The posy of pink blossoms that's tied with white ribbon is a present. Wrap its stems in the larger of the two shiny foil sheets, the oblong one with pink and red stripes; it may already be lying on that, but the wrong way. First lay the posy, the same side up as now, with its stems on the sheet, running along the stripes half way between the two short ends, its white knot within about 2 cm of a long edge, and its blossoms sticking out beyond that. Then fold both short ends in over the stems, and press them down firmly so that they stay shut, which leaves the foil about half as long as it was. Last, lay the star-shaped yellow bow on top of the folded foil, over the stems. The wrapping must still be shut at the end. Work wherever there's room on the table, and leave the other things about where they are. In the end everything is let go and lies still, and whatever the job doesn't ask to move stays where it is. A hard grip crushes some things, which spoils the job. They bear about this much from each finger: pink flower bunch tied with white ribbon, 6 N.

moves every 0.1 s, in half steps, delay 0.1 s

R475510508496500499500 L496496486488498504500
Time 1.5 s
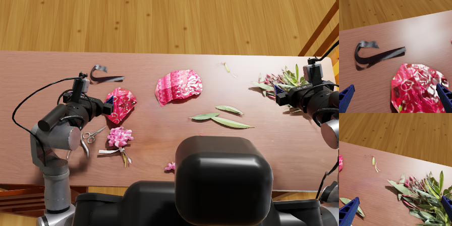C569 R594722364480559578596498526104e620722269 L437752369525558578596498471104e421738259

R449522514491500497500 L494492475477498506500
R434526516490496498500 L494482473473498508500
R434526518490496498500e505472544 L494484473473498508500
R436526520487498496500e507466545 L496484472473498508500
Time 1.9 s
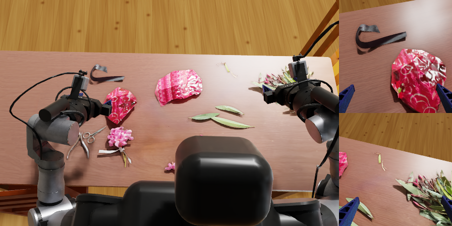C569 R583727367481565574596499526104e618721276 L435750363520573566597497474104e415733266

R438526517489498496500 L496486472473498508500
R438526517489498496500 L494486473473498508500e447436538
R436526516488498498500e482478553 L492486473473498508500e444426533
R436524518490498498500e484472553 L487490470471498510500
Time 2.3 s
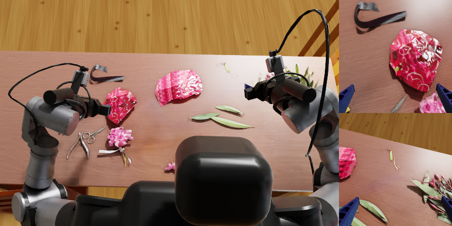C569 R570733371482571568596499527104e615717287 L434748356514586550597497477104e408723274

R438526519489498496500 L492490471471496508500
R436526518489498496500 L494486473473496508500e475438536
R438526517490498498500 L494486471473496508500e464416528
R438526517490498498500e467476549 L488488472473496508500
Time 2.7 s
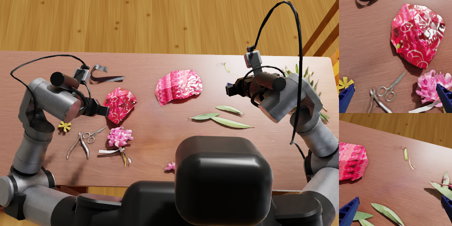C569 R557738374483576562596499528104e609713297 L432745349508595531598498480104e402709282

R438526517487500496500e467468549 L490488471471496508500
R440524519489498496500 L489488469471496508500e484416527
R438526517490498498500 L488488472471496508500
R440526517487500496500 L492494485484498504500
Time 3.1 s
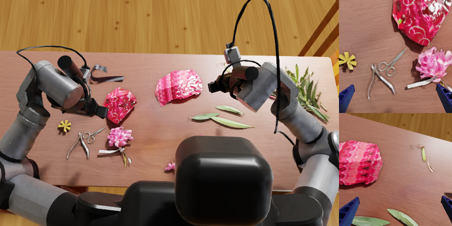C569 R544743378484582556596500529104e600709306 L431743343503599510598499482104e398695286

R440526517487500496500e449474540 L497496496e492462499
R440526519490500498500e451472536 Le489462494
R442526521489498496500
R444524517490498498500
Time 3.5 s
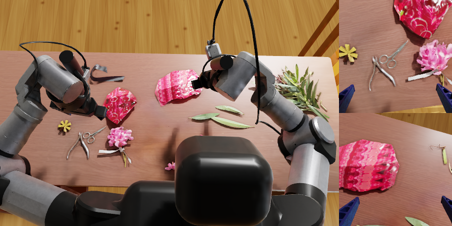C569 R532749381485586548596500529104e589706313 L430743342502600509598500482104e397688287

R454518515491500497500 Le495470497
R463516512493500497500 Le493458495
R479508507
R485506506e489482510
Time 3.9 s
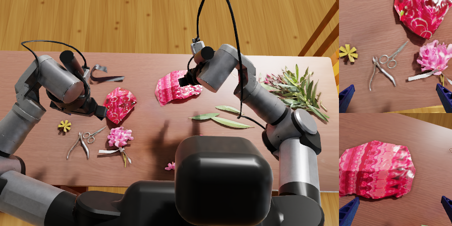C569 R524752383486589544595500530104e580704317 L430743342502600509598500482104e396684286

R483506509498500498500e487480510
R485506508 Le495458495
R484506504496500499500 Le495454495
R488506504 L494500501
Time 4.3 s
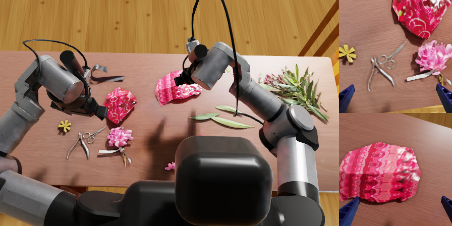C569 R521754384487590542596500530104e577702318 L430743343502600509598500482104e396681286

R488504504
R490504503
R490502503498500500500
R491504505 Le500472498
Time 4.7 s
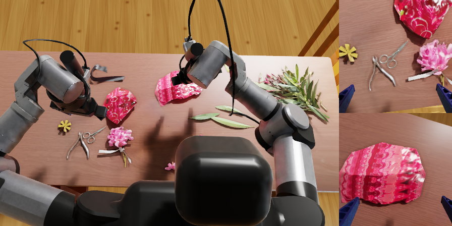C569 R519755385487590541596500529104e574701319 L430743342502600509598500482104e396679285

R490502503 Le500472498
R496500503e501488504
Re503488504
R503498504
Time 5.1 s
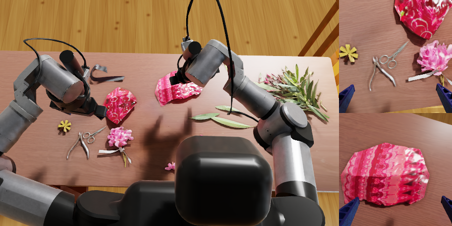C569 R518755385487591540596501530104e573700319 L430743343502600509598500482104e396676285

hold
hold
hold
hold
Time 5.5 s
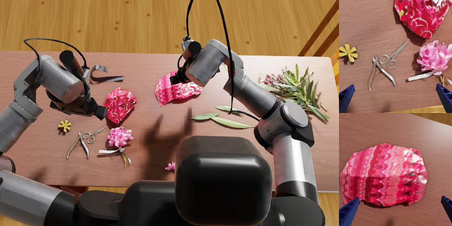C569 R518755385487591540596500530104e573700319 L430743343502600509598500482104e396676285

hold
hold
R515520508500500500476 L518516495494486501500
R529540518500500500476 L533532491490472500500
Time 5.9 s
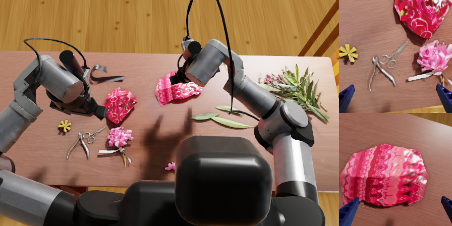C569 R518755386486590541595501530094e574700319 L431744342501600508599500487104e397678287

R539556520498500498463 L541538488486468498495
R537554521498500498475 L539536488486468498495
R537552519500502498463 L539538490488468498495e518516528
R539554518500502498474 L539538490488468498500e518510526
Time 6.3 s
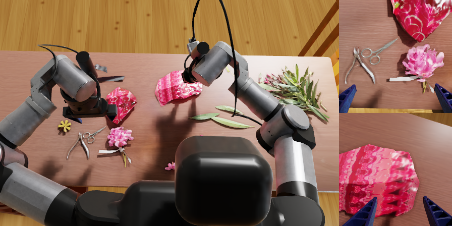C569 R525765391487590541595500530047e575703318 L439752340502600498599498510098e400683293

R528552512498500500480 L539538490488468498500
R519548507498502500492 L541538490486468498500
R506546501 L541538488486468498494
R504544497 L539538488488468498494
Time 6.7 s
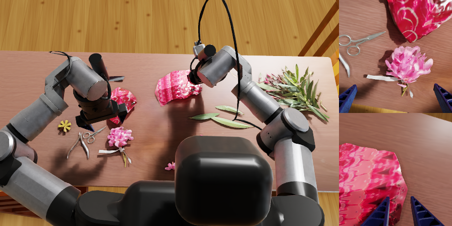C569 R529775393487590541596500529028e576706316 L448759338505599490594498534095e404687297

R503528495 L531542489490474500500e514514514
R501512496 L525548488490480500500e512514510
L517546489494488499500
L509542493
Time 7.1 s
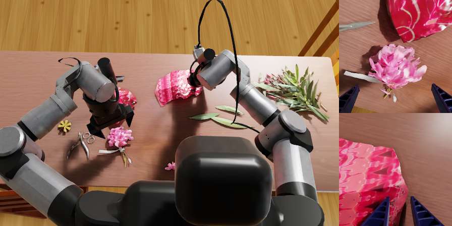C569 R529778393487591540596500529028e575708316 L453768336508599485588499547092e406691299

L503536491
L503522493
L503518493
L503520495
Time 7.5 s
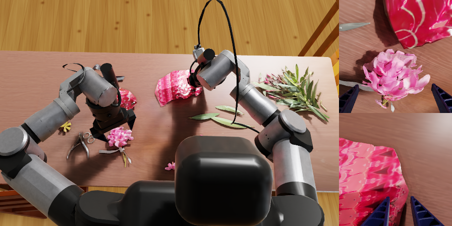C569 R529778393487591540596500529028e575708316 L453773335509599485588499547092e406693299

L503520493
L501516496
L501514496
L501514496
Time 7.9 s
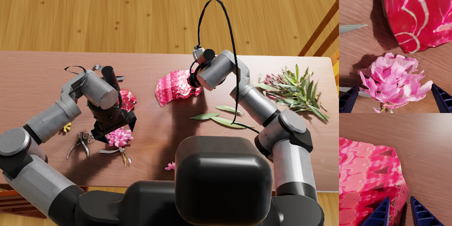C569 R529778393487591540596500529028e575708316 L454776335508598485588500547092e407695299

L503514495
L503514495
L501510496
R500500500500500500472 L500506498
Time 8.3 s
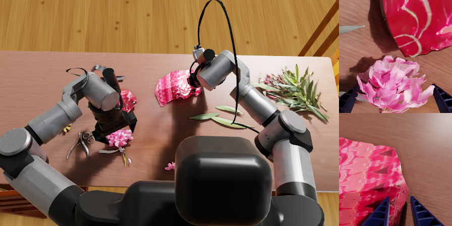C569 R529778393487591540596500529028e575708316 L454778334509598485588500547092e407696299

R500500500500500500472 L502504498
R500500500500500500486 L502504498
R500500500500500500491 L502502498
R500500500500500500491
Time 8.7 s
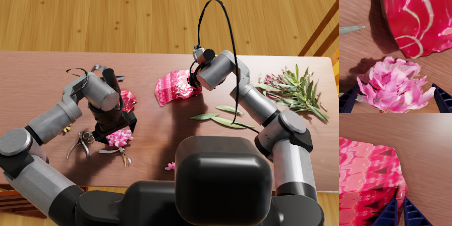C569 R529778393487591540596500529010e575708316 L454778334509598485588500548092e407696299

R500500500500500500491
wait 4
L500500500500500500492
L500500500500500500493
hold
hold
hold
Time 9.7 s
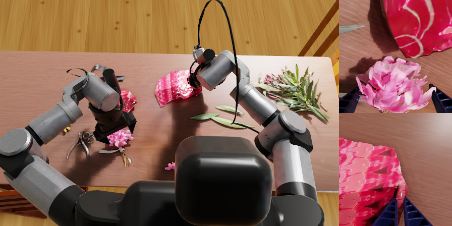C569 R529778393487591540596500529010e575708316 L454778334509598485588500548085e407696299

hold
L500500500500500500492
L500500500500500500492
L500500500500500500495
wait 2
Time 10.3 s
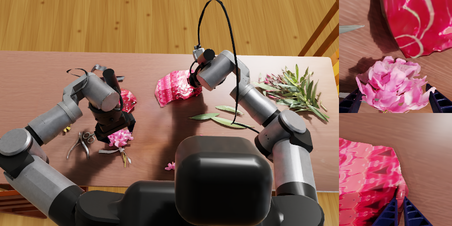C569 R529778393487591540596500529009e575708316 L454778334509598485588500548078e407696299

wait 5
L502502502
L505502503
L504502501
hold
hold
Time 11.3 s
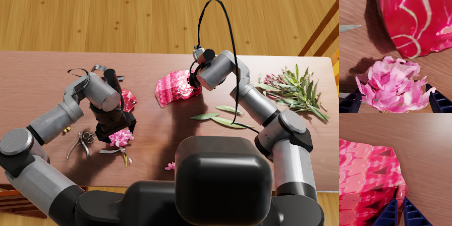C569 R529778393487591540596500529009e575708316 L455779334509598485588500548078e407696299

hold
L500492502
L500484502
L500454502
L498428502
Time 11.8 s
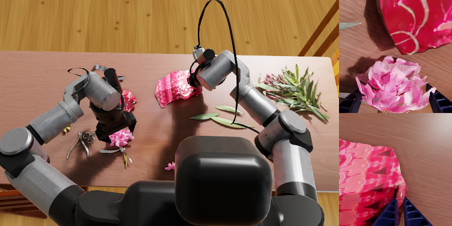C569 R529778393487591540596500529009e575708316 L455775334508598484588500548078e407694300

L499416506
L499414504
L499448504
L499482504
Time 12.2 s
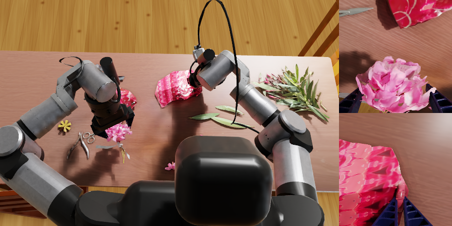C569 R529778393487591540596500529009e575708316 L455760335509598485588500547078e406689300

hold
hold
R483500484500484500492 L495498493500516502500
R465500469500470500492 L492496485500532502500
R458500462500468500492 L491496481500538500500
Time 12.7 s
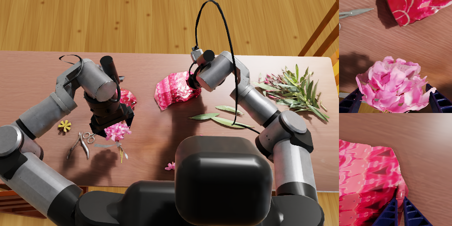C569 R525778390483591539592500540009e576708315 L454760333506598484593500537078e406687300

R458500460500468500492 L491496481500536500500
R458500460500466500492 L489496483500536500500e496478499
R460500462500466500492 L491494483502538500500e496474499
R460500462500466500492 L491494483502538500500
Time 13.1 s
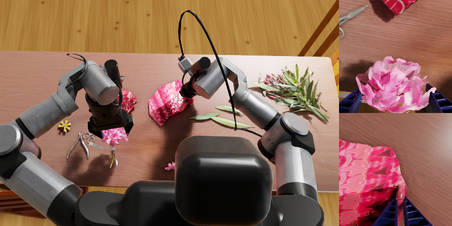C569 R516778382474590534579500561009e577710314 L452759329502598483599500512078e405685300

R460500462500468500492 L493496483500538500500
R458500462500468500492 L489496483500536500500
R456500460500466500492 L489496483500538500500
R456500460500466500492 L491496483500538502500e498478498
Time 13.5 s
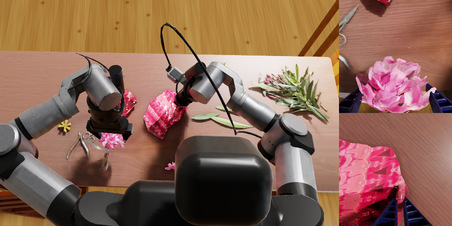C569 R508778374467591526562500578009e577711314 L450758326497598483599500484078e405683299

R456498462500466500492 L493496483500538500500e498474500
R454496462500466500492 L494496487500538500500
R456496462500466500492 L496496488500536500500
R470498472500478500492 L499498490500536500500
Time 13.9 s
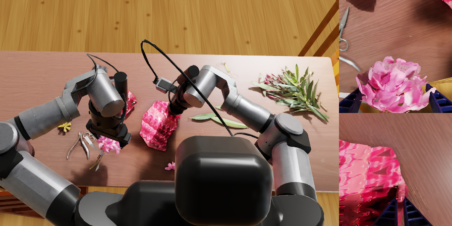C569 R499778365461591517541500591009e574711314 L449757323493598484591500459078e404680299

R482498485500488500492 L500498490500538500500
R491498493500494500514 L501498492500538500500
R498498498500498500512 L503498493500538500500e505482505
R502498502500500498519 L506500497500538500500e507480507
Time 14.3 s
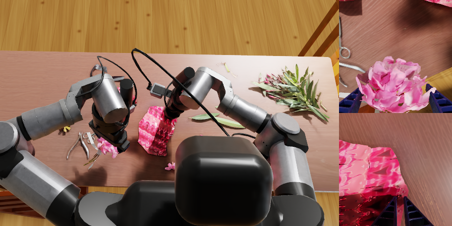C569 R496778363460590515536500593019e573711315 L449757321489598486577500436078e405679300

R500498502500500498511 L506500499500538500500
R503468508500500500506 L508500501502538500500
R508440513500502500500 L510500499500536500500
R507448517 L508500499500522500500
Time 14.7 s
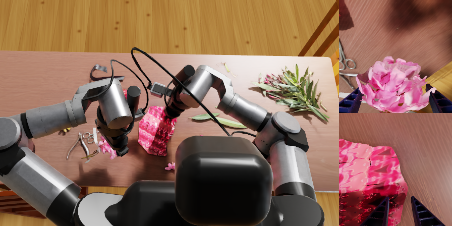C569 R498773364461591515536501593030e573709315 L451757321485598490558500418078e407677302

R518470526502510502500 L511500504500524500500
R534476537502518502500 L516500510500534500500e517488516
R543474546502520502506 L525500517500536500500e524488523
R541474546502520502506 L530502522500534500500
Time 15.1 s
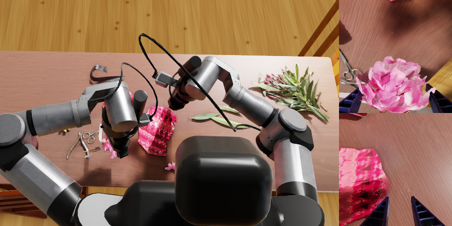C569 R503768370461590519545500589032e576706317 L454757322483598493540500408078e410677305

R544474548502522502506 L534502527500532500500
R542474548502520502500 L537502531500530500500
R544474548502520502505 L544502538500530500500
R543474546503522504500 L547502542500530500500e547490533
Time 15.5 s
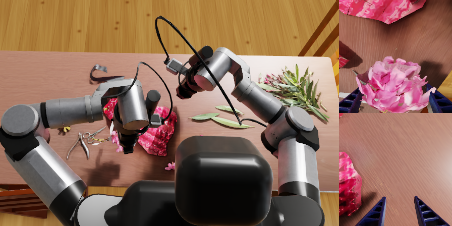C569 R512763380464589526558500582039e579703317 L461757328483598497518500402078e417678311

R539474543502520502505 L544502540500526500500e545484530
R532478538502516502500 L538500535500522500500
R527482530500512502500 L533502529500518500500
R517490520500508502500 L519500517500510500500
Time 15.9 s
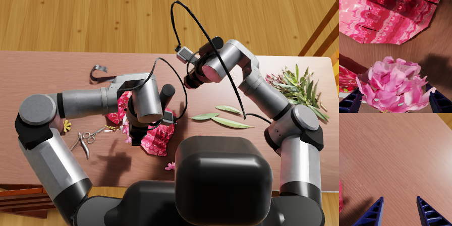C569 R518760387466589531567500574043e581701318 L469758335482598500502500400078e424677316

R511490517502506500500 L514500514500508500500
R513488516502508500500 L514500514500510500500e517484508
R513488516500508502500 L517502516500510500500e519480507
R512490514 L514500514500508500500
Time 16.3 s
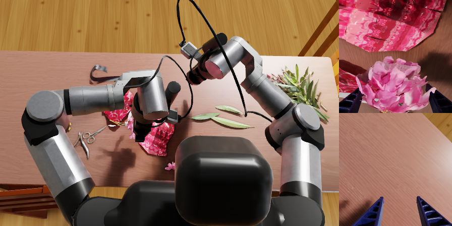C569 R521758389467589533570500571043e581700318 L472758338482598501497500400078e428676318

R510492513500504500500 L511500508500506500500
R508492511 L509500507500506500500
R507492509502504500500 L509502509500506500500
R505492509 L510500511500506500500
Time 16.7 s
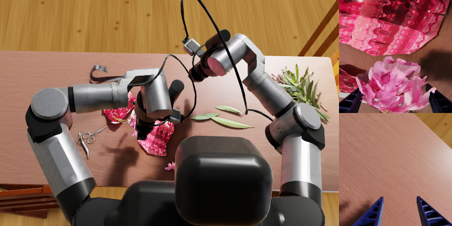C569 R522758391468588533572500570043e581699318 L474758340482598501493500400078e430675319

R507492509500504502500 L509500509500506500500e511488504
R505494507 L507500505e509484503
R501494506 L505500503
R500496502
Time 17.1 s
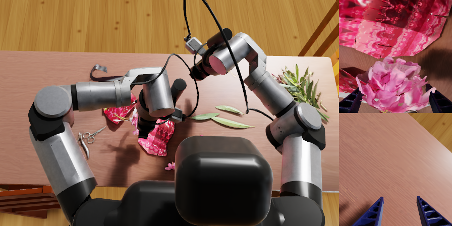C569 R524757392468588534573500568043e581699318 L475758341482598502492500400078e432673319

R498496502
R498496502
hold
R498496500
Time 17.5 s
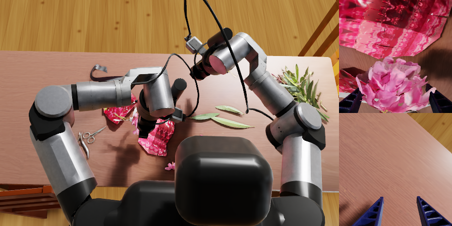C569 R523757392468588534573501568043e581699318 L475758341482598502491500400078e432673319

hold
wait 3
L525508494
L549516491
L559520489
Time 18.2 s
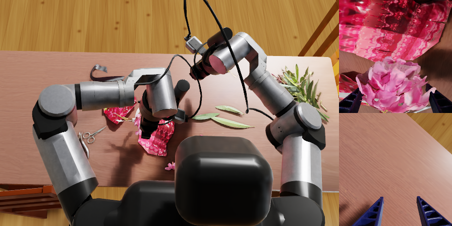C569 R523757392467588534573501568043e581699318 L481760339482598501490500400078e436675321

L559520491
L559520489502498500500
L559520489502496498500
L559520491
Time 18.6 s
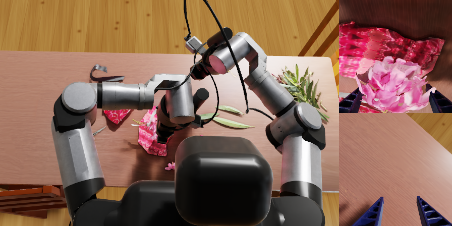C569 R523757392467588534573501568043e581699318 L493764337483598502491500400078e447678324

L559520491
L557518491
L551518492500496500500
L534512497
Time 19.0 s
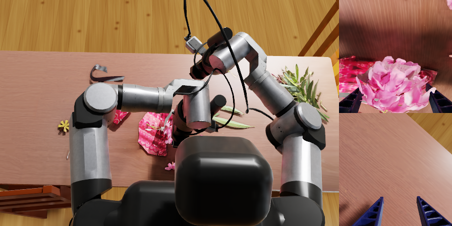C569 R523757392467588534573501568043e581699318 L505768335483599501492500400078e457682325

L522516499
L518520499
L518520495
L508512497
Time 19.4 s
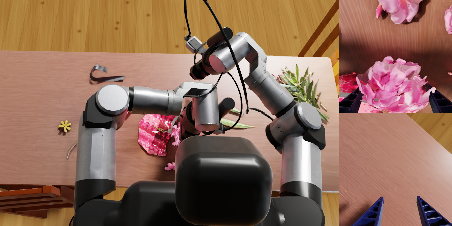C569 R523757392467588534573501568043e581699318 L509771334483599501492500400078e463684325

L502512500
L500516500
L500518498
L498514500
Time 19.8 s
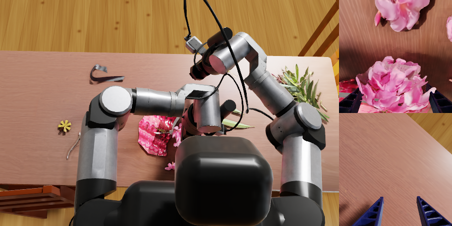C569 R523757392467588534573501568043e581699318 L510774334483599501492500400078e464685324

L498514500
L500514500
L500514498
L498508498500498500513
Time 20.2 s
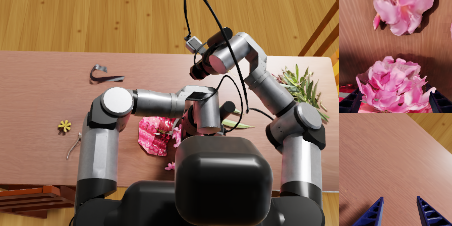C569 R523757392467588534573501568043e581699318 L510776334483599501493500400078e464687324

L498504498500498500513
L500502500500498500508
hold
hold
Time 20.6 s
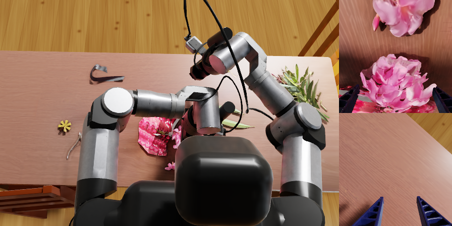C569 R523757392467588534573501568043e581699318 L510776334483599501493500400090e464687324

hold
hold
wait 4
L504470499
L510440499
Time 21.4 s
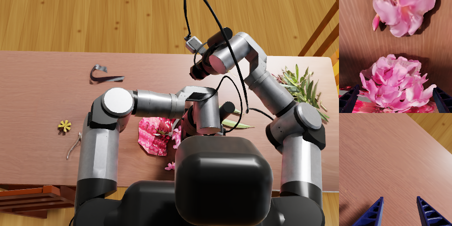C569 R523757392467588534573501568043e581699318 L510775333483599500494499400090e464686324

L515424504
L509448505
L493454505502494500500
L480446503502486500500
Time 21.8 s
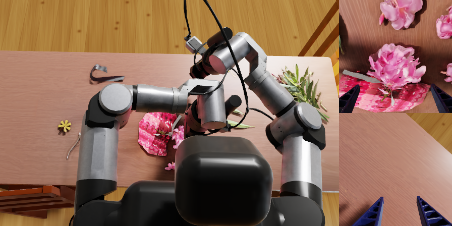C569 R523757392467588534573501568043e581699318 L511763334483599500495500400090e463680324

L461458508503474495500
L443482509503466493500
L432496506501462496500e426480495
L436496504501462494500e428480491
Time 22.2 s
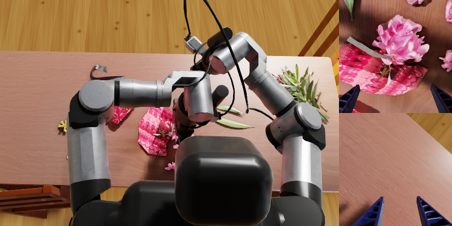C569 R523757392467588534573501568043e581699318 L501758335487599499519501402090e452676324

L434494508503464495488
L434496504501464496488
L436496504501462494492
L436496506503462493500
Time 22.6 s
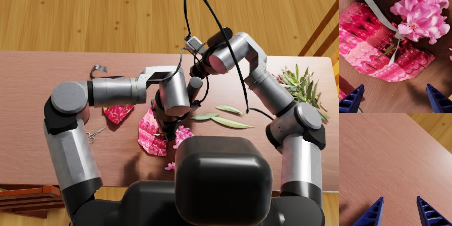C569 R523757392467588534573501568043e581699318 L487757337491600498546502411079e437673321

L436496504503462493500
L436496504501464494500
L436496506501464494500
L436498506501462494500
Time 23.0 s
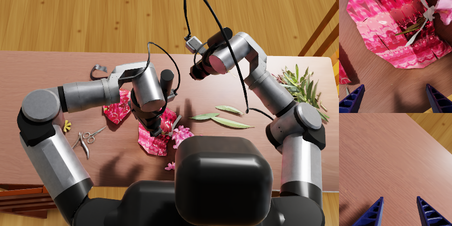C569 R523757392467588534573501568043e581699318 L474756338496600498568501427078e423672314

L436498506503462495500e441504460
L434498506504462497500e445504460
R489500481500494498500 L434500504506462499500
R478500463500488498500 L434500506506462499500
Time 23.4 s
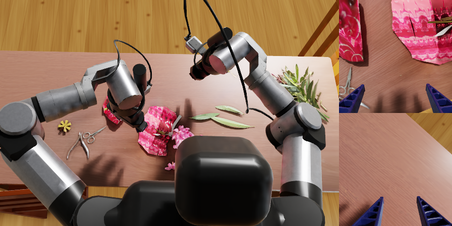C569 R523756391467588534572500569043e582699318 L461756340498600500586502449078e412672306

R473504454500484498500 L436500506506462499500
R477506453498486498500 L434500506506462501500
R474504451498486498500 L434502506506462501500
R474504451500484498500 L434502506506462499500
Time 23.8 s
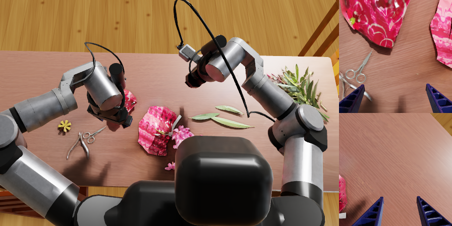C569 R517756382465589530565500576043e583700317 L447756341498600504597503475078e405669298

R474504451500484498500 L432502506506462499500
R474506451498486498500 L432502506506462501500
R475504453498486498500 L432504504506462501500
R474504451498484498500 L432504504506462499500
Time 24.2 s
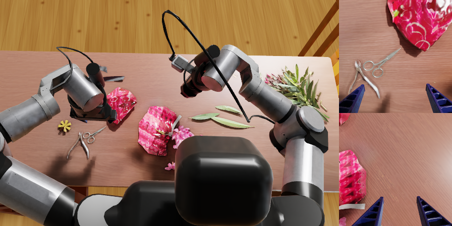C569 R512756373463589526556499583043e584702317 L434757343496600508600504502078e400667291

R472504452498484498500 L430504506504460499500
R472506452498484498500 L432502506504460501500e486502472
R472504452498484498500 L432502506506462501500
R474504451500484498500 L432502506506462501500
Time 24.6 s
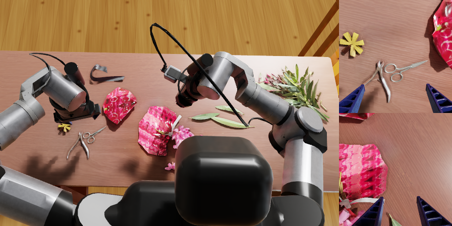C569 R506756364461590521547500588043e583703316 L420757344493599511595503530078e397666285

R475504455500486498500 L438502505506464499500
R478504461498488498500 L448502504504470499500
R483504468498490498500 L456502503504476499500
R491502483e493512497 L476500502502486500500
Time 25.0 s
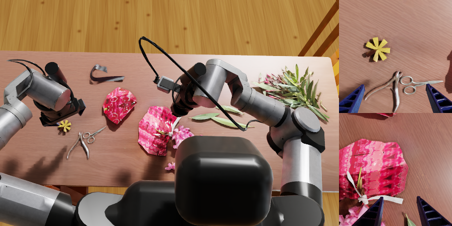C569 R502756356461590517539500592043e582704316 L410758346491599513586501550078e395666281

R492502485500496500500e493512497 L480500499500488500500
R492502485500496500500 L480500499502488500500
R491502483 L478502499502488502500
R492504487500496500500 L480500499502490502500
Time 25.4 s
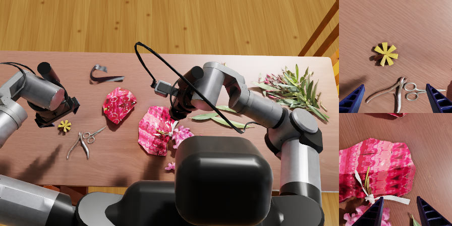C569 R501756353461590516537499593043e581705316 L406758346490599513582501557078e395665280

R492504489 L484500500500492500500
R495504491498496500500 L486500500500494500500
R494504489 L488502500500494500500
R495502491 L488502500500494500500
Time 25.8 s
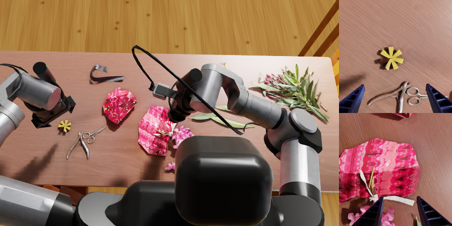C569 R500756352460590515535500594043e581705316 L403758346489598514579500561078e395665280

R495502491500496500500 L488500500502492500500
R497504494 L494500499
R499504496 L495500497
R499502496
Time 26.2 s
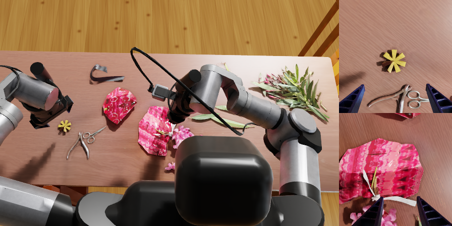C569 R499756351460590515533500594043e581705316 L402758346489598514577500564078e395665279

R499504496
hold
hold
hold
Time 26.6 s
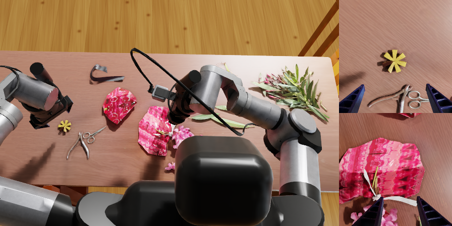C569 R499756350460590514533500594043e580706316 L402758346489598514577500564078e395665279

hold
R496518517
R493538533500498498500
R494548541498498498491
R494546541500498500491
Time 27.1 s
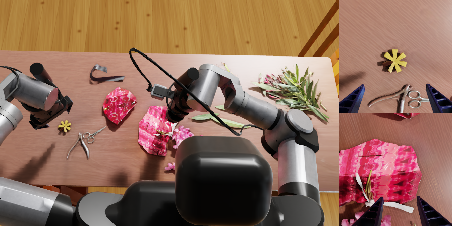C569 R498762355460591513531500595040e578707316 L402758346489598514577500564078e395665279

R494544539500498500488
R495542533500498498493
R498528525
R498522516
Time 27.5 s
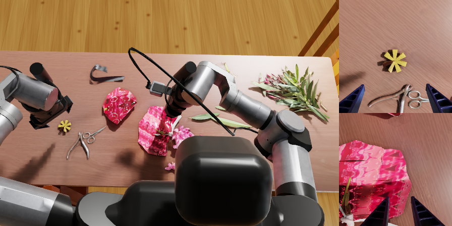C569 R496770362460591512530500596029e574708316 L402758346489598514577500564078e395665279

R500522512
R499524508
R501516504
R500514502
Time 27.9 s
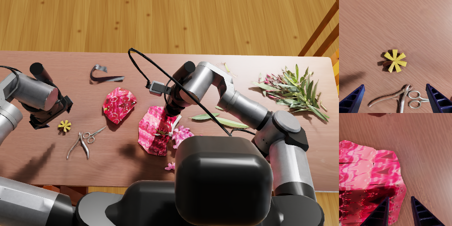C569 R496774363460591513530500596029e572709315 L402758346489598514577500564078e395665279

R502514502
R502514500
R502512500
R500512500
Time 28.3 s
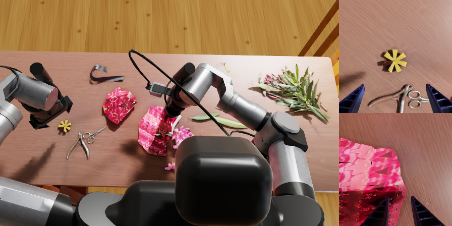C569 R496776364460591513530500596029e572710315 L402758346489598514577500564078e395665279

R500512500
R500510500
R502506500
hold
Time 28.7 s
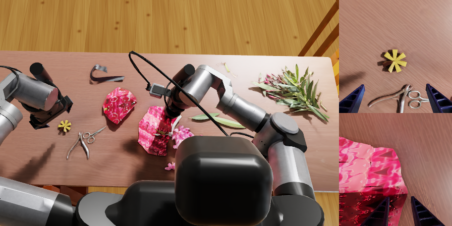C569 R496778363460591513530500595029e572711315 L402758346489598514577500564078e395665279

R500500502500498500471
R500500502500498500471
R500500502500500500485
R498498500500500500491
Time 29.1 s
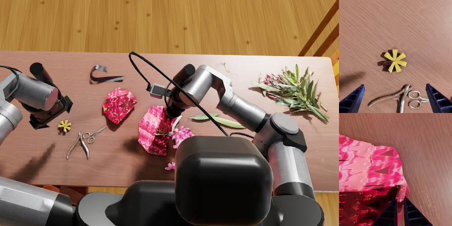C569 R496779364460591512529500596010e571711315 L402758346489598514577500564078e395665279

R498498500500500500491
R500498502500500500491
hold
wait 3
R500488498516500496491
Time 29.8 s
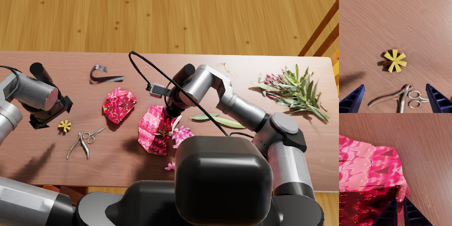C569 R496778364460591512529500596010e572711315 L402758346489598514577500564078e395665279

R499478496529500492491
R493476483535496491491
R495478481535496489491
R492478473535496489491
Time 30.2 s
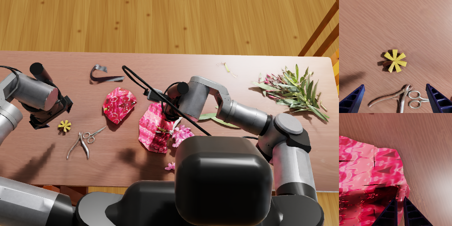C569 R496773363466588535529475592010e575712314 L402758346489598514577500564078e395665279

R491480469535498489491
R488486463535498489491
R486490458535496489491
R485496454523496492491
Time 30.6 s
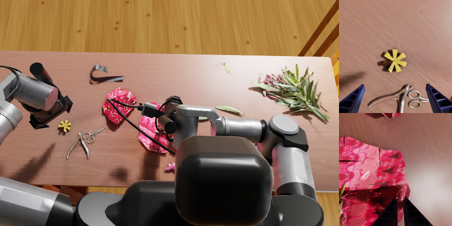C569 R495768359474577557526448582010e574714313 L402758346489598514577500564078e395665279

R487500453514498496491
R490506461508500497491
R488512459
R492510475498500500514
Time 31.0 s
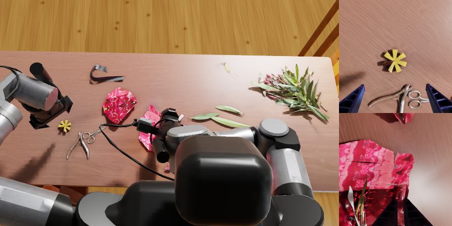C569 R492769351475574562524442578010e570716311 L402758346489598514577500564078e395665279

R496506488498500500507
R502502498
R502502498
hold
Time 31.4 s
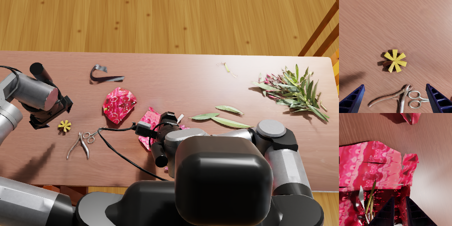C569 R492769349475574562524443579016e569717311 L402758346489598514577500564078e395665279

hold
hold
R499490494486500504500
R497480490473500508500
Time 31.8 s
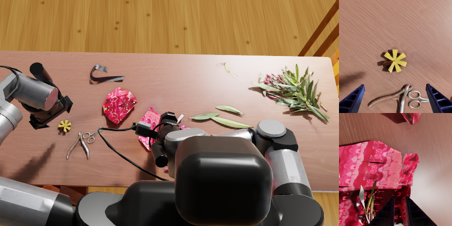C569 R492769348475577558524447581016e570716312 L402758346489598514577500564078e395665279

R498470512470500513528e525464520
R504474530468500513528e527460520
R509488535467502511518
R504502524465502511505
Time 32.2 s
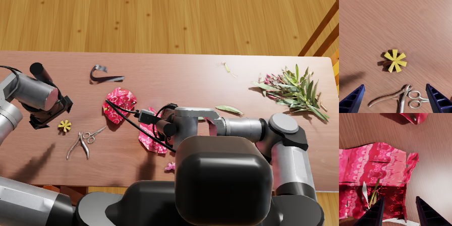C569 R493766350468587537527471592044e574711314 L402758346489598514577500564078e395665279

R502516514465502511500
R501522510465502511500
R500522500473502510500
R497518492481504507500
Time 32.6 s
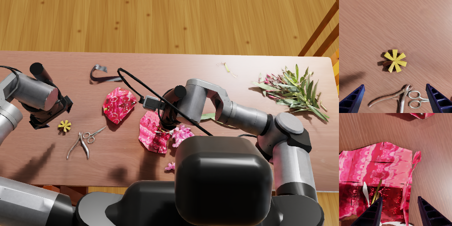C569 R493770352461591516529495596046e575711314 L402758346489598514577500564078e395665279

R491514477488502504500
R488510472
R487512468
R491516467
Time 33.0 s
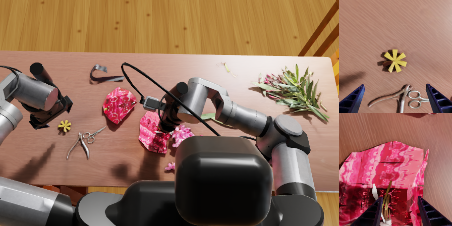C569 R491772347460591512530501595046e575713313 L402758346489598514577500564078e395665279

R494520477
R494522485
R494484487
R495446482
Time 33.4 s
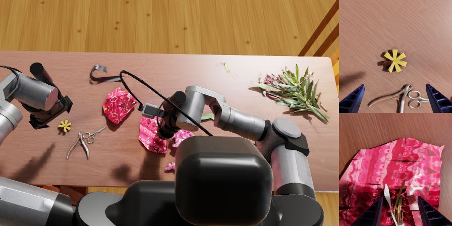C569 R491774342460591511530501595046e575714312 L402758346489598514577500564078e395665279

R492438473
R494452460
R495462450
R495464450
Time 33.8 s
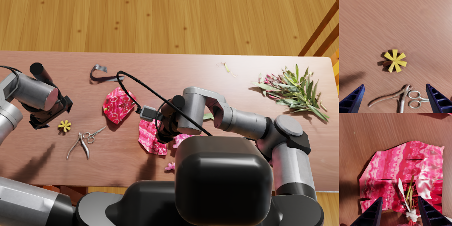C569 R490764335460591512530501595046e575712313 L402758346489598514577500564078e395665279

R496478470
R497490492
hold
hold
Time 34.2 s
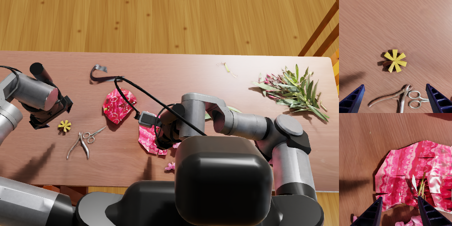C569 R489761331460591512529501596046e574713313 L402758346489598514577500564078e395666280

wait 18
R488518486500502500492 L498526502
R477536469500504500492 L496552503
R473548457500504500486 L496566499
R479542465500502500490 L496558499
R486530474500500500495e493506497 L498540500
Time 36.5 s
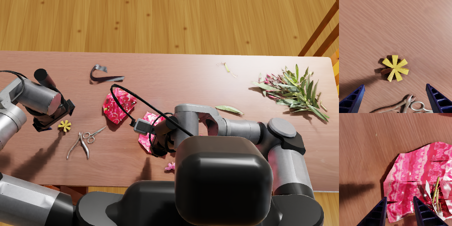C569 R484768325460591514532500595030e572715312 L401769346489598514577500563078e395669282

R492526485e498500500 L498532500
R495524493 L498530502
R497524494500502500500 L498530500
R499520494 L500522500
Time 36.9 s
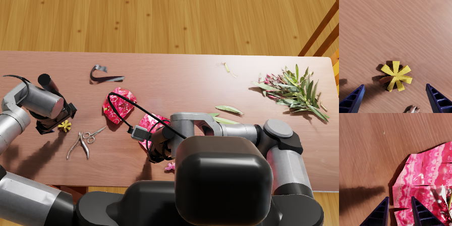C569 R483773323460590514532499595030e571717311 L400775347489598514577500563078e395672283

R499518496 L500518500
R500518498 L500516500
R502518498 L500514500
R502516498e503494504 L500512500
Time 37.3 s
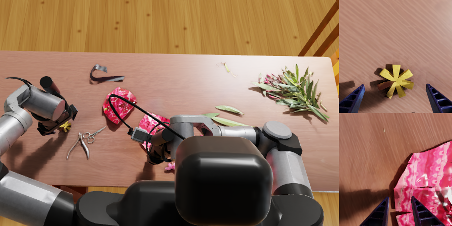C569 R483776323460590514533500594030e571718310 L400778346489598514577500563078e396673284

R502514500e503490506 L500512502
R502512502 L500514500
R502512500 L502512500
R502508500 L502506500
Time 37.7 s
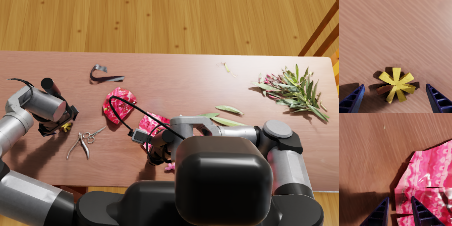C569 R483778323460590514533500595030e572717311 L400780346489598514577500564078e396674285

R502504500
R500504500498500500470 L500502502498500500460
R500504500498500500470 L500502502498500500460
R502502500500502500484 L502500502500500500470
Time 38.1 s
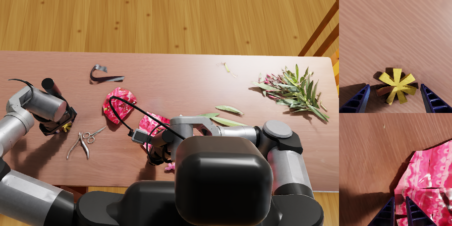C569 R483778323460590514533500595009e572717311 L400780346489598513577500564046e396675285

R500500500500500500492 L502498500500500500489
R502500498500500500492 L500498500500500500492
R500500500500500500492 L498500502500500500492
L498500500500500500492
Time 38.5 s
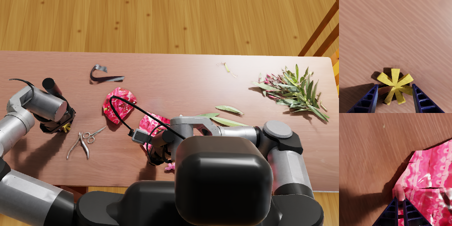C569 R483778323460590514533500594009e572717311 L400780347489598513577500564044e396675285

hold
hold
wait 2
R500490502484500504492 L500486500
R501480504469500511492 L500472500
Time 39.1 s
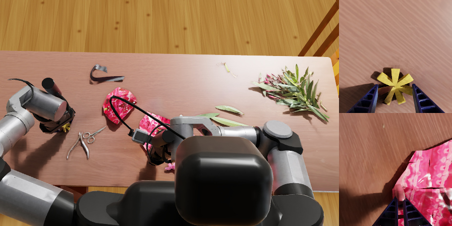C569 R483778321459591508531506595009e572717311 L401780346489599513577500564044e396674285

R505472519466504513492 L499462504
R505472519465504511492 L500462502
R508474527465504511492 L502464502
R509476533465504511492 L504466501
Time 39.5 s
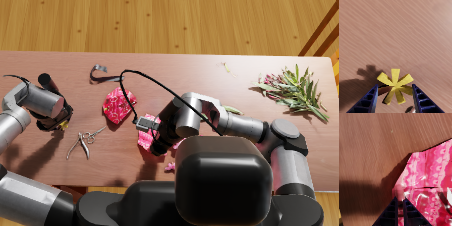C569 R483772324450586485530533590009e574715312 L400772346489598513577500564044e395671283

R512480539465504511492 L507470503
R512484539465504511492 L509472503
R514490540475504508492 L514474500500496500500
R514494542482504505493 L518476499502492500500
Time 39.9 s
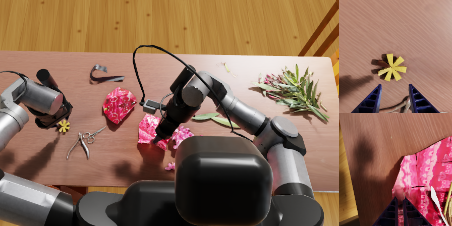C569 R486769330444576467527554579008e571713313 L402767346488599513577501564036e395669282

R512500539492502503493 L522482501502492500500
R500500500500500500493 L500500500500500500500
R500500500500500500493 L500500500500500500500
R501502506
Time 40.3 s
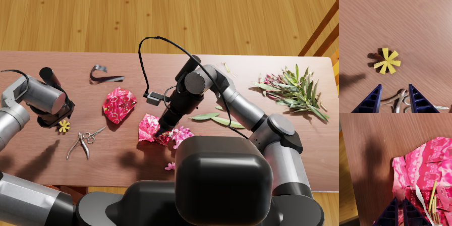C569 R486769333443574465526557578008e568711314 L404765346489598513575500566036e395668282

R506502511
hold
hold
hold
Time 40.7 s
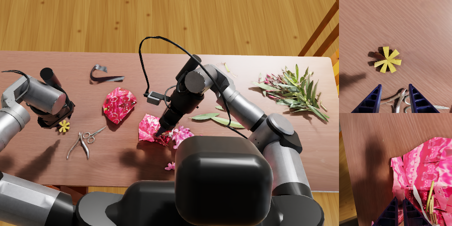C569 R487769334443574465527557577008e568711315 L405765346488598513575500566036e395668282

R504498512 L492508501500500500540
R507498521 L486518502500502500540
R505500518500502500514 L482526501500504500529
R501500506500502500509 L482526499500504500510
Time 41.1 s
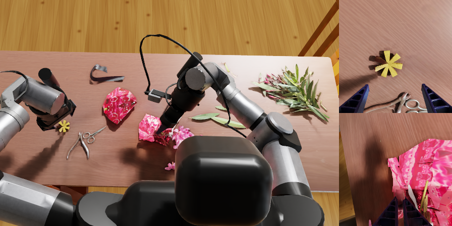C569 R488769337443574465527557577010e568710315 L402767347489598514576500566075e395669282

R501488506514500496509 L482526499
R503478510527500492500 L482526499
R496478486533498489526 L490528498
R488484461535498489525e539492502 L495532497
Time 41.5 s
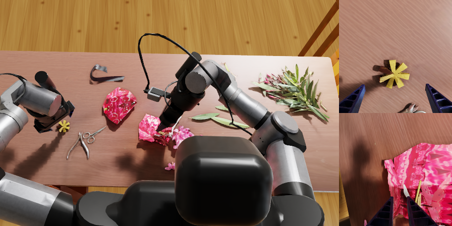C569 R488765338447582478531543585029e572709315 L399772347488598514576500565077e395671283

R486496462537496488516e529492502 L499534496
R494510477536496486500 L497532496
R496520488537496488500 L500532498
R499526494537496488500 L500532498
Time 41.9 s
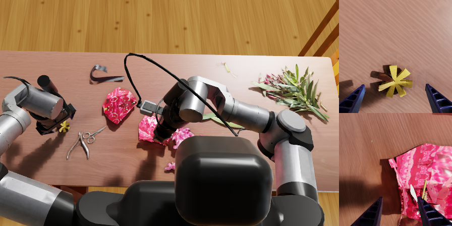C569 R486767334455589501533516593045e576708315 L399778347489598514576500565077e396673284

R502524500527498490500 L499522496
R503518506519498493500 L497510496
R509512521512498496500 L500504498500500500460
R510510525 L500504498500502500460
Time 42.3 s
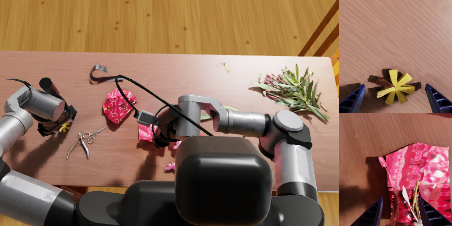C569 R487771335459590514532500595045e576709315 L399780347489598514576500565065e396675285

R513512532 L500504498500500500471
R510514527 L499504496498500500490
R507510519 L499504496498500500493
R505514509 L499504496498500500493
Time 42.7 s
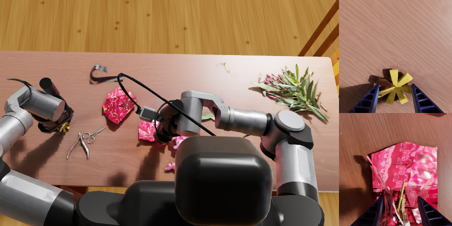C569 R489773341459590514532499595045e576709315 L399780347489598514576500565043e396675285

R503514508 L499502496500500500493
R503516506 L499502496
R503512504 L499502496
R502512500 L499502496
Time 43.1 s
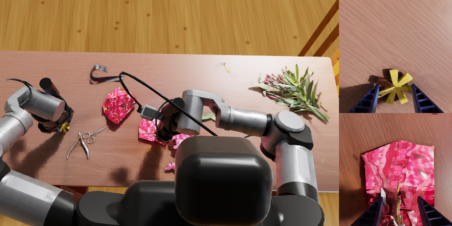C569 R489775342459590514532500595045e577709315 L399780347489598514577500564043e396675285

R502512500 L500502498
R502510498
R500508498
R500510498
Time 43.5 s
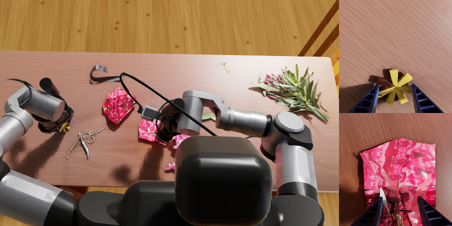C569 R489776342459590514532500595045e577710315 L399780347489598514576499564043e396675285

R500510500
R502508500
R500504500
hold
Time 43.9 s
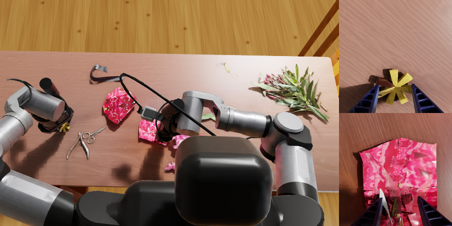C569 R489777342459590514532500595045e577710315 L399780347489598514576499564043e396674285

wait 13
R502466500 L500470498
R502432500 L500436498
R509426517500504502500 L509422509
R520444527 L522428513
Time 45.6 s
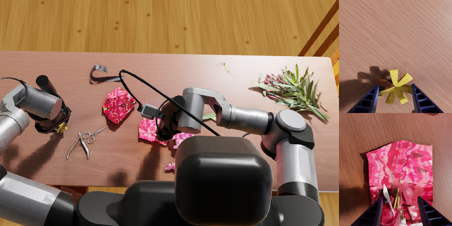C569 R490768342459590514533501594045e578707316 L399771345488598513576501565043e395671283

R536466539502508500500 L540450508502498500490
R541478546502510500500 L554466510502492500490
R545484546500510500500 L566480508502492500490
R546484548500510500500 L572484507504494499490
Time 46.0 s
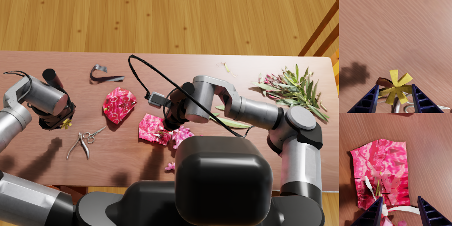C569 R498763351460590516538500592045e582703317 L408765345487599511572501569043e396668283

R544486548500510500500 L574486505504494499490
R544486548500510500500 L574488505502492500490
R544484548500510500500 L574488507502492500490
R544484548500510500500 L574486507504494499490
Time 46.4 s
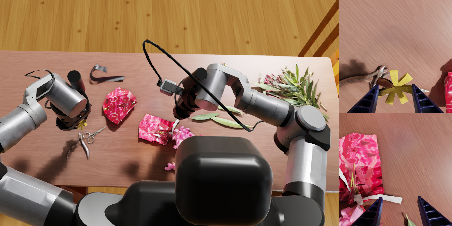C569 R507761360462591518544500590045e586701316 L423764344486599510566501575043e398670288

R544482548500510500500e514496498 L574486507504494499490e512522528
R546482548500510500500e512498496 L574488505502494500490e517524532
R545486546500510500500 L573490503502492498490
R547488545500510500500 L571488503502492500490
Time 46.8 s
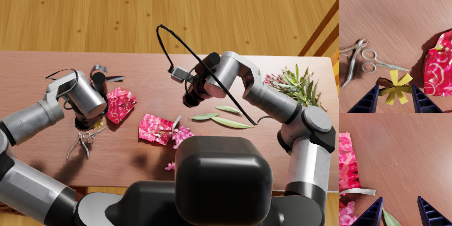C569 R516759369463591521550500587045e589699316 L437763343486599510561501579042e402674295

R545486546500510500500 L572486507504492499490
R544482548500510500500 L572486507504492499490
R525486531 L572486505504492499490
R510492511 L574488505504492499490
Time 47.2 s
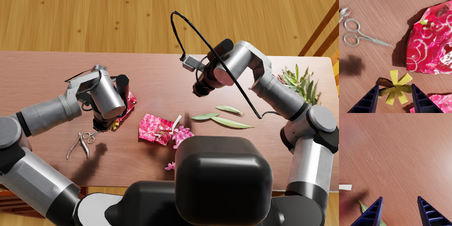C569 R524757377465591523555500584045e590698316 L451762343485598509555501584042e408678303

R500494500 L574490505502492500490e540526538
R500494500 L572492505502492498490e544526538
R500496500 L572494505502492498490
R500496500 L570494506502492500490
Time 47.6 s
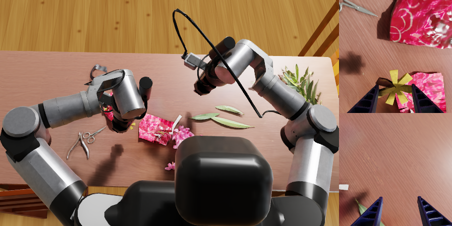C569 R524757377465591523555500584045e590697316 L465762342484598508549501587042e417682310

R500496500 L572496505504492499490
L569498504504490499490
L541496504
L535496507502496500490
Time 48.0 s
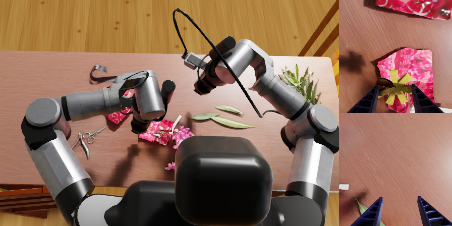C569 R524756377465591523555500584045e590697316 L478762341484598507544500590042e426684317

L541498506502494500490
L547498505502496500490e539488518
L525496506e524480513
L521494507502498500490
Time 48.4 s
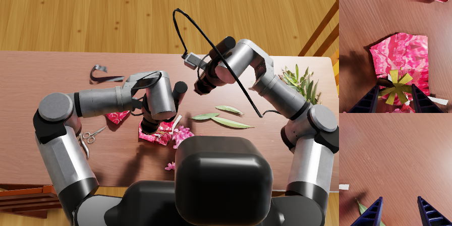C569 R524756377465591523555500584045e590697316 L484763341483598507541501591042e432685319

L523496507502496498490
L527496504
L521496505502498500490
L519494505
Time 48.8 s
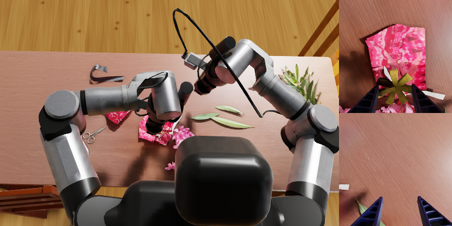C569 R524756377465591523555500584045e590697316 L488763341484598506539501592042e435684321

L515494506502498500490e513482506
L513494506e511480504
L513494508502498500490
L515496506
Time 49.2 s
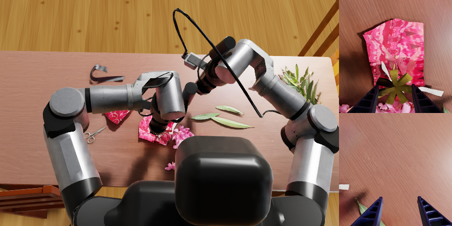C569 R524756377465591523555500584045e590697316 L490764341483598506538501592042e438682322

L513494506
L507494505
L505494505
L505494505
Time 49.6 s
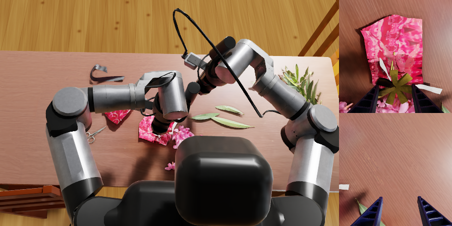C569 R524756377465591523555500584045e590697316 L492763341483598506538501593042e439682322

L505494505
L503494504
L503496504
L502496502
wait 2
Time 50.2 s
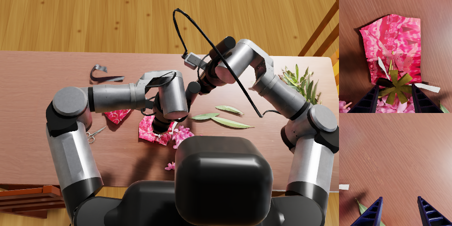C569 R524756377465591523555500584045e590697316 L492763342483598507538500593042e439683322

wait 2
L498520500
L496538499
L495536493500498498490
L497528494
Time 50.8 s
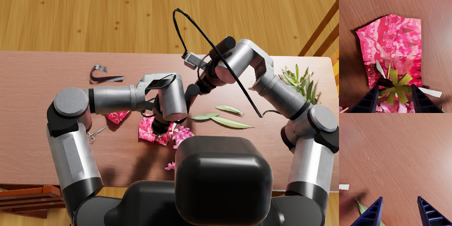C569 R524756377465591523555500584045e590697316 L492768342484598507537499593042e439684322

L497528496
L497528496
L499522496
L500518498
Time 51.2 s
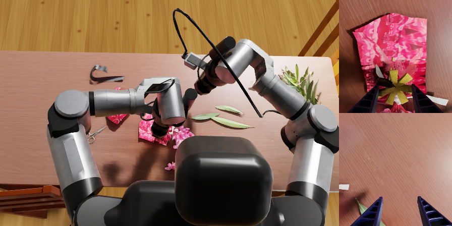C569 R524756377465591523555500584045e590697316 L491772341484598507537499593042e439687322

L502516498
L502516498
L500516498
L500516498
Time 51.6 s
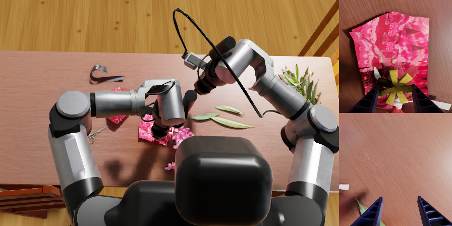C569 R524756377465591523555500584045e590697316 L491774342484598507537499593042e439688321

L500514498
L501508496
L502506498
L502504498
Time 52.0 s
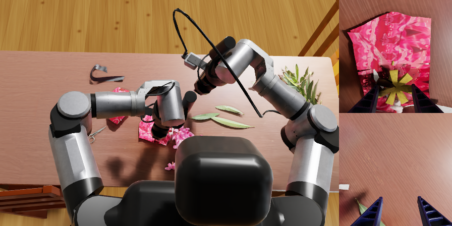C569 R524756377465591523555500584045e590697316 L491776341484598507537499593042e439689321

L500504498
L500504498
L500504498
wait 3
L500500500500502500523
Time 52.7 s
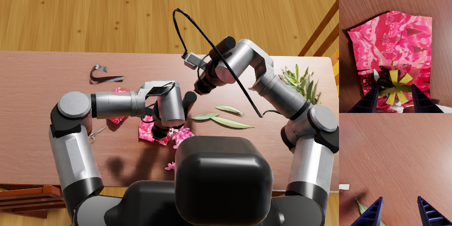C569 R524756377465591523555500584045e590697316 L491776341484598507537499593042e439689321

L500500500500502500523
L500500500500500500515
hold
hold
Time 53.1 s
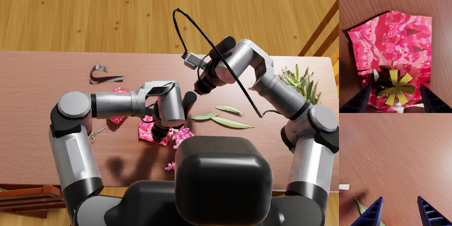C569 R524756377465591523555500584045e590697316 L491776341484598507537499593063e439688321

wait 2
L504476497
L506452497
L507428503
L505422503
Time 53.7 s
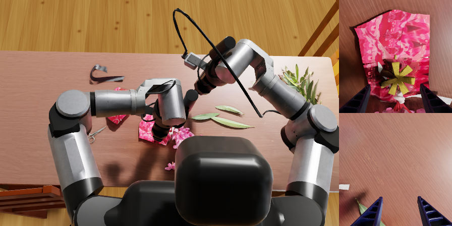C569 R524756377465591523555500584045e590697316 L492768340484599506538500593063e439685322

L505416503
L505414503
L503448504
L501482504
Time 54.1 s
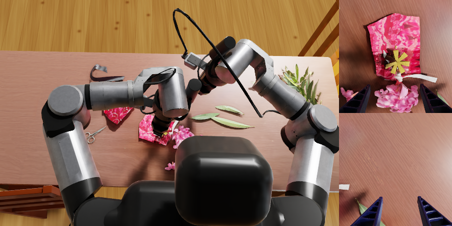C569 R524756377465591523555500584045e590697316 L493754341485599507538499593063e439678322

hold
hold
hold
hold
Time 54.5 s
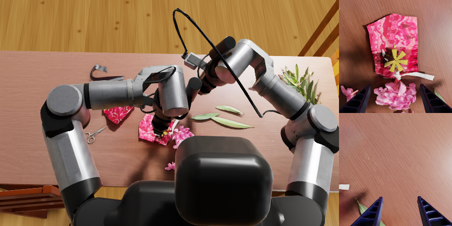C569 R524756377465591523555500584045e590697316 L493754340484599507538499593063e439677322

hold
hold
hold
hold
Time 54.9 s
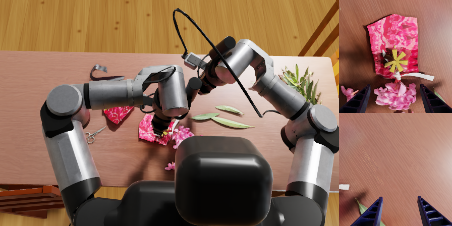C569 R524756377465591523555500584045e590697316 L492754341484598507537499593063e438677322

hold
hold
hold
hold
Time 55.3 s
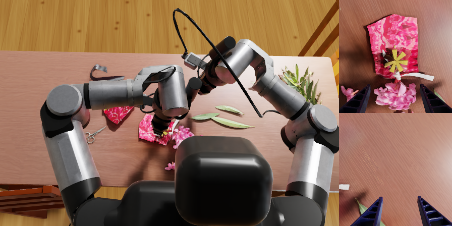C569 R524756377465591523555500584045e590697316 L492754341484598507537499593063e438677322

done
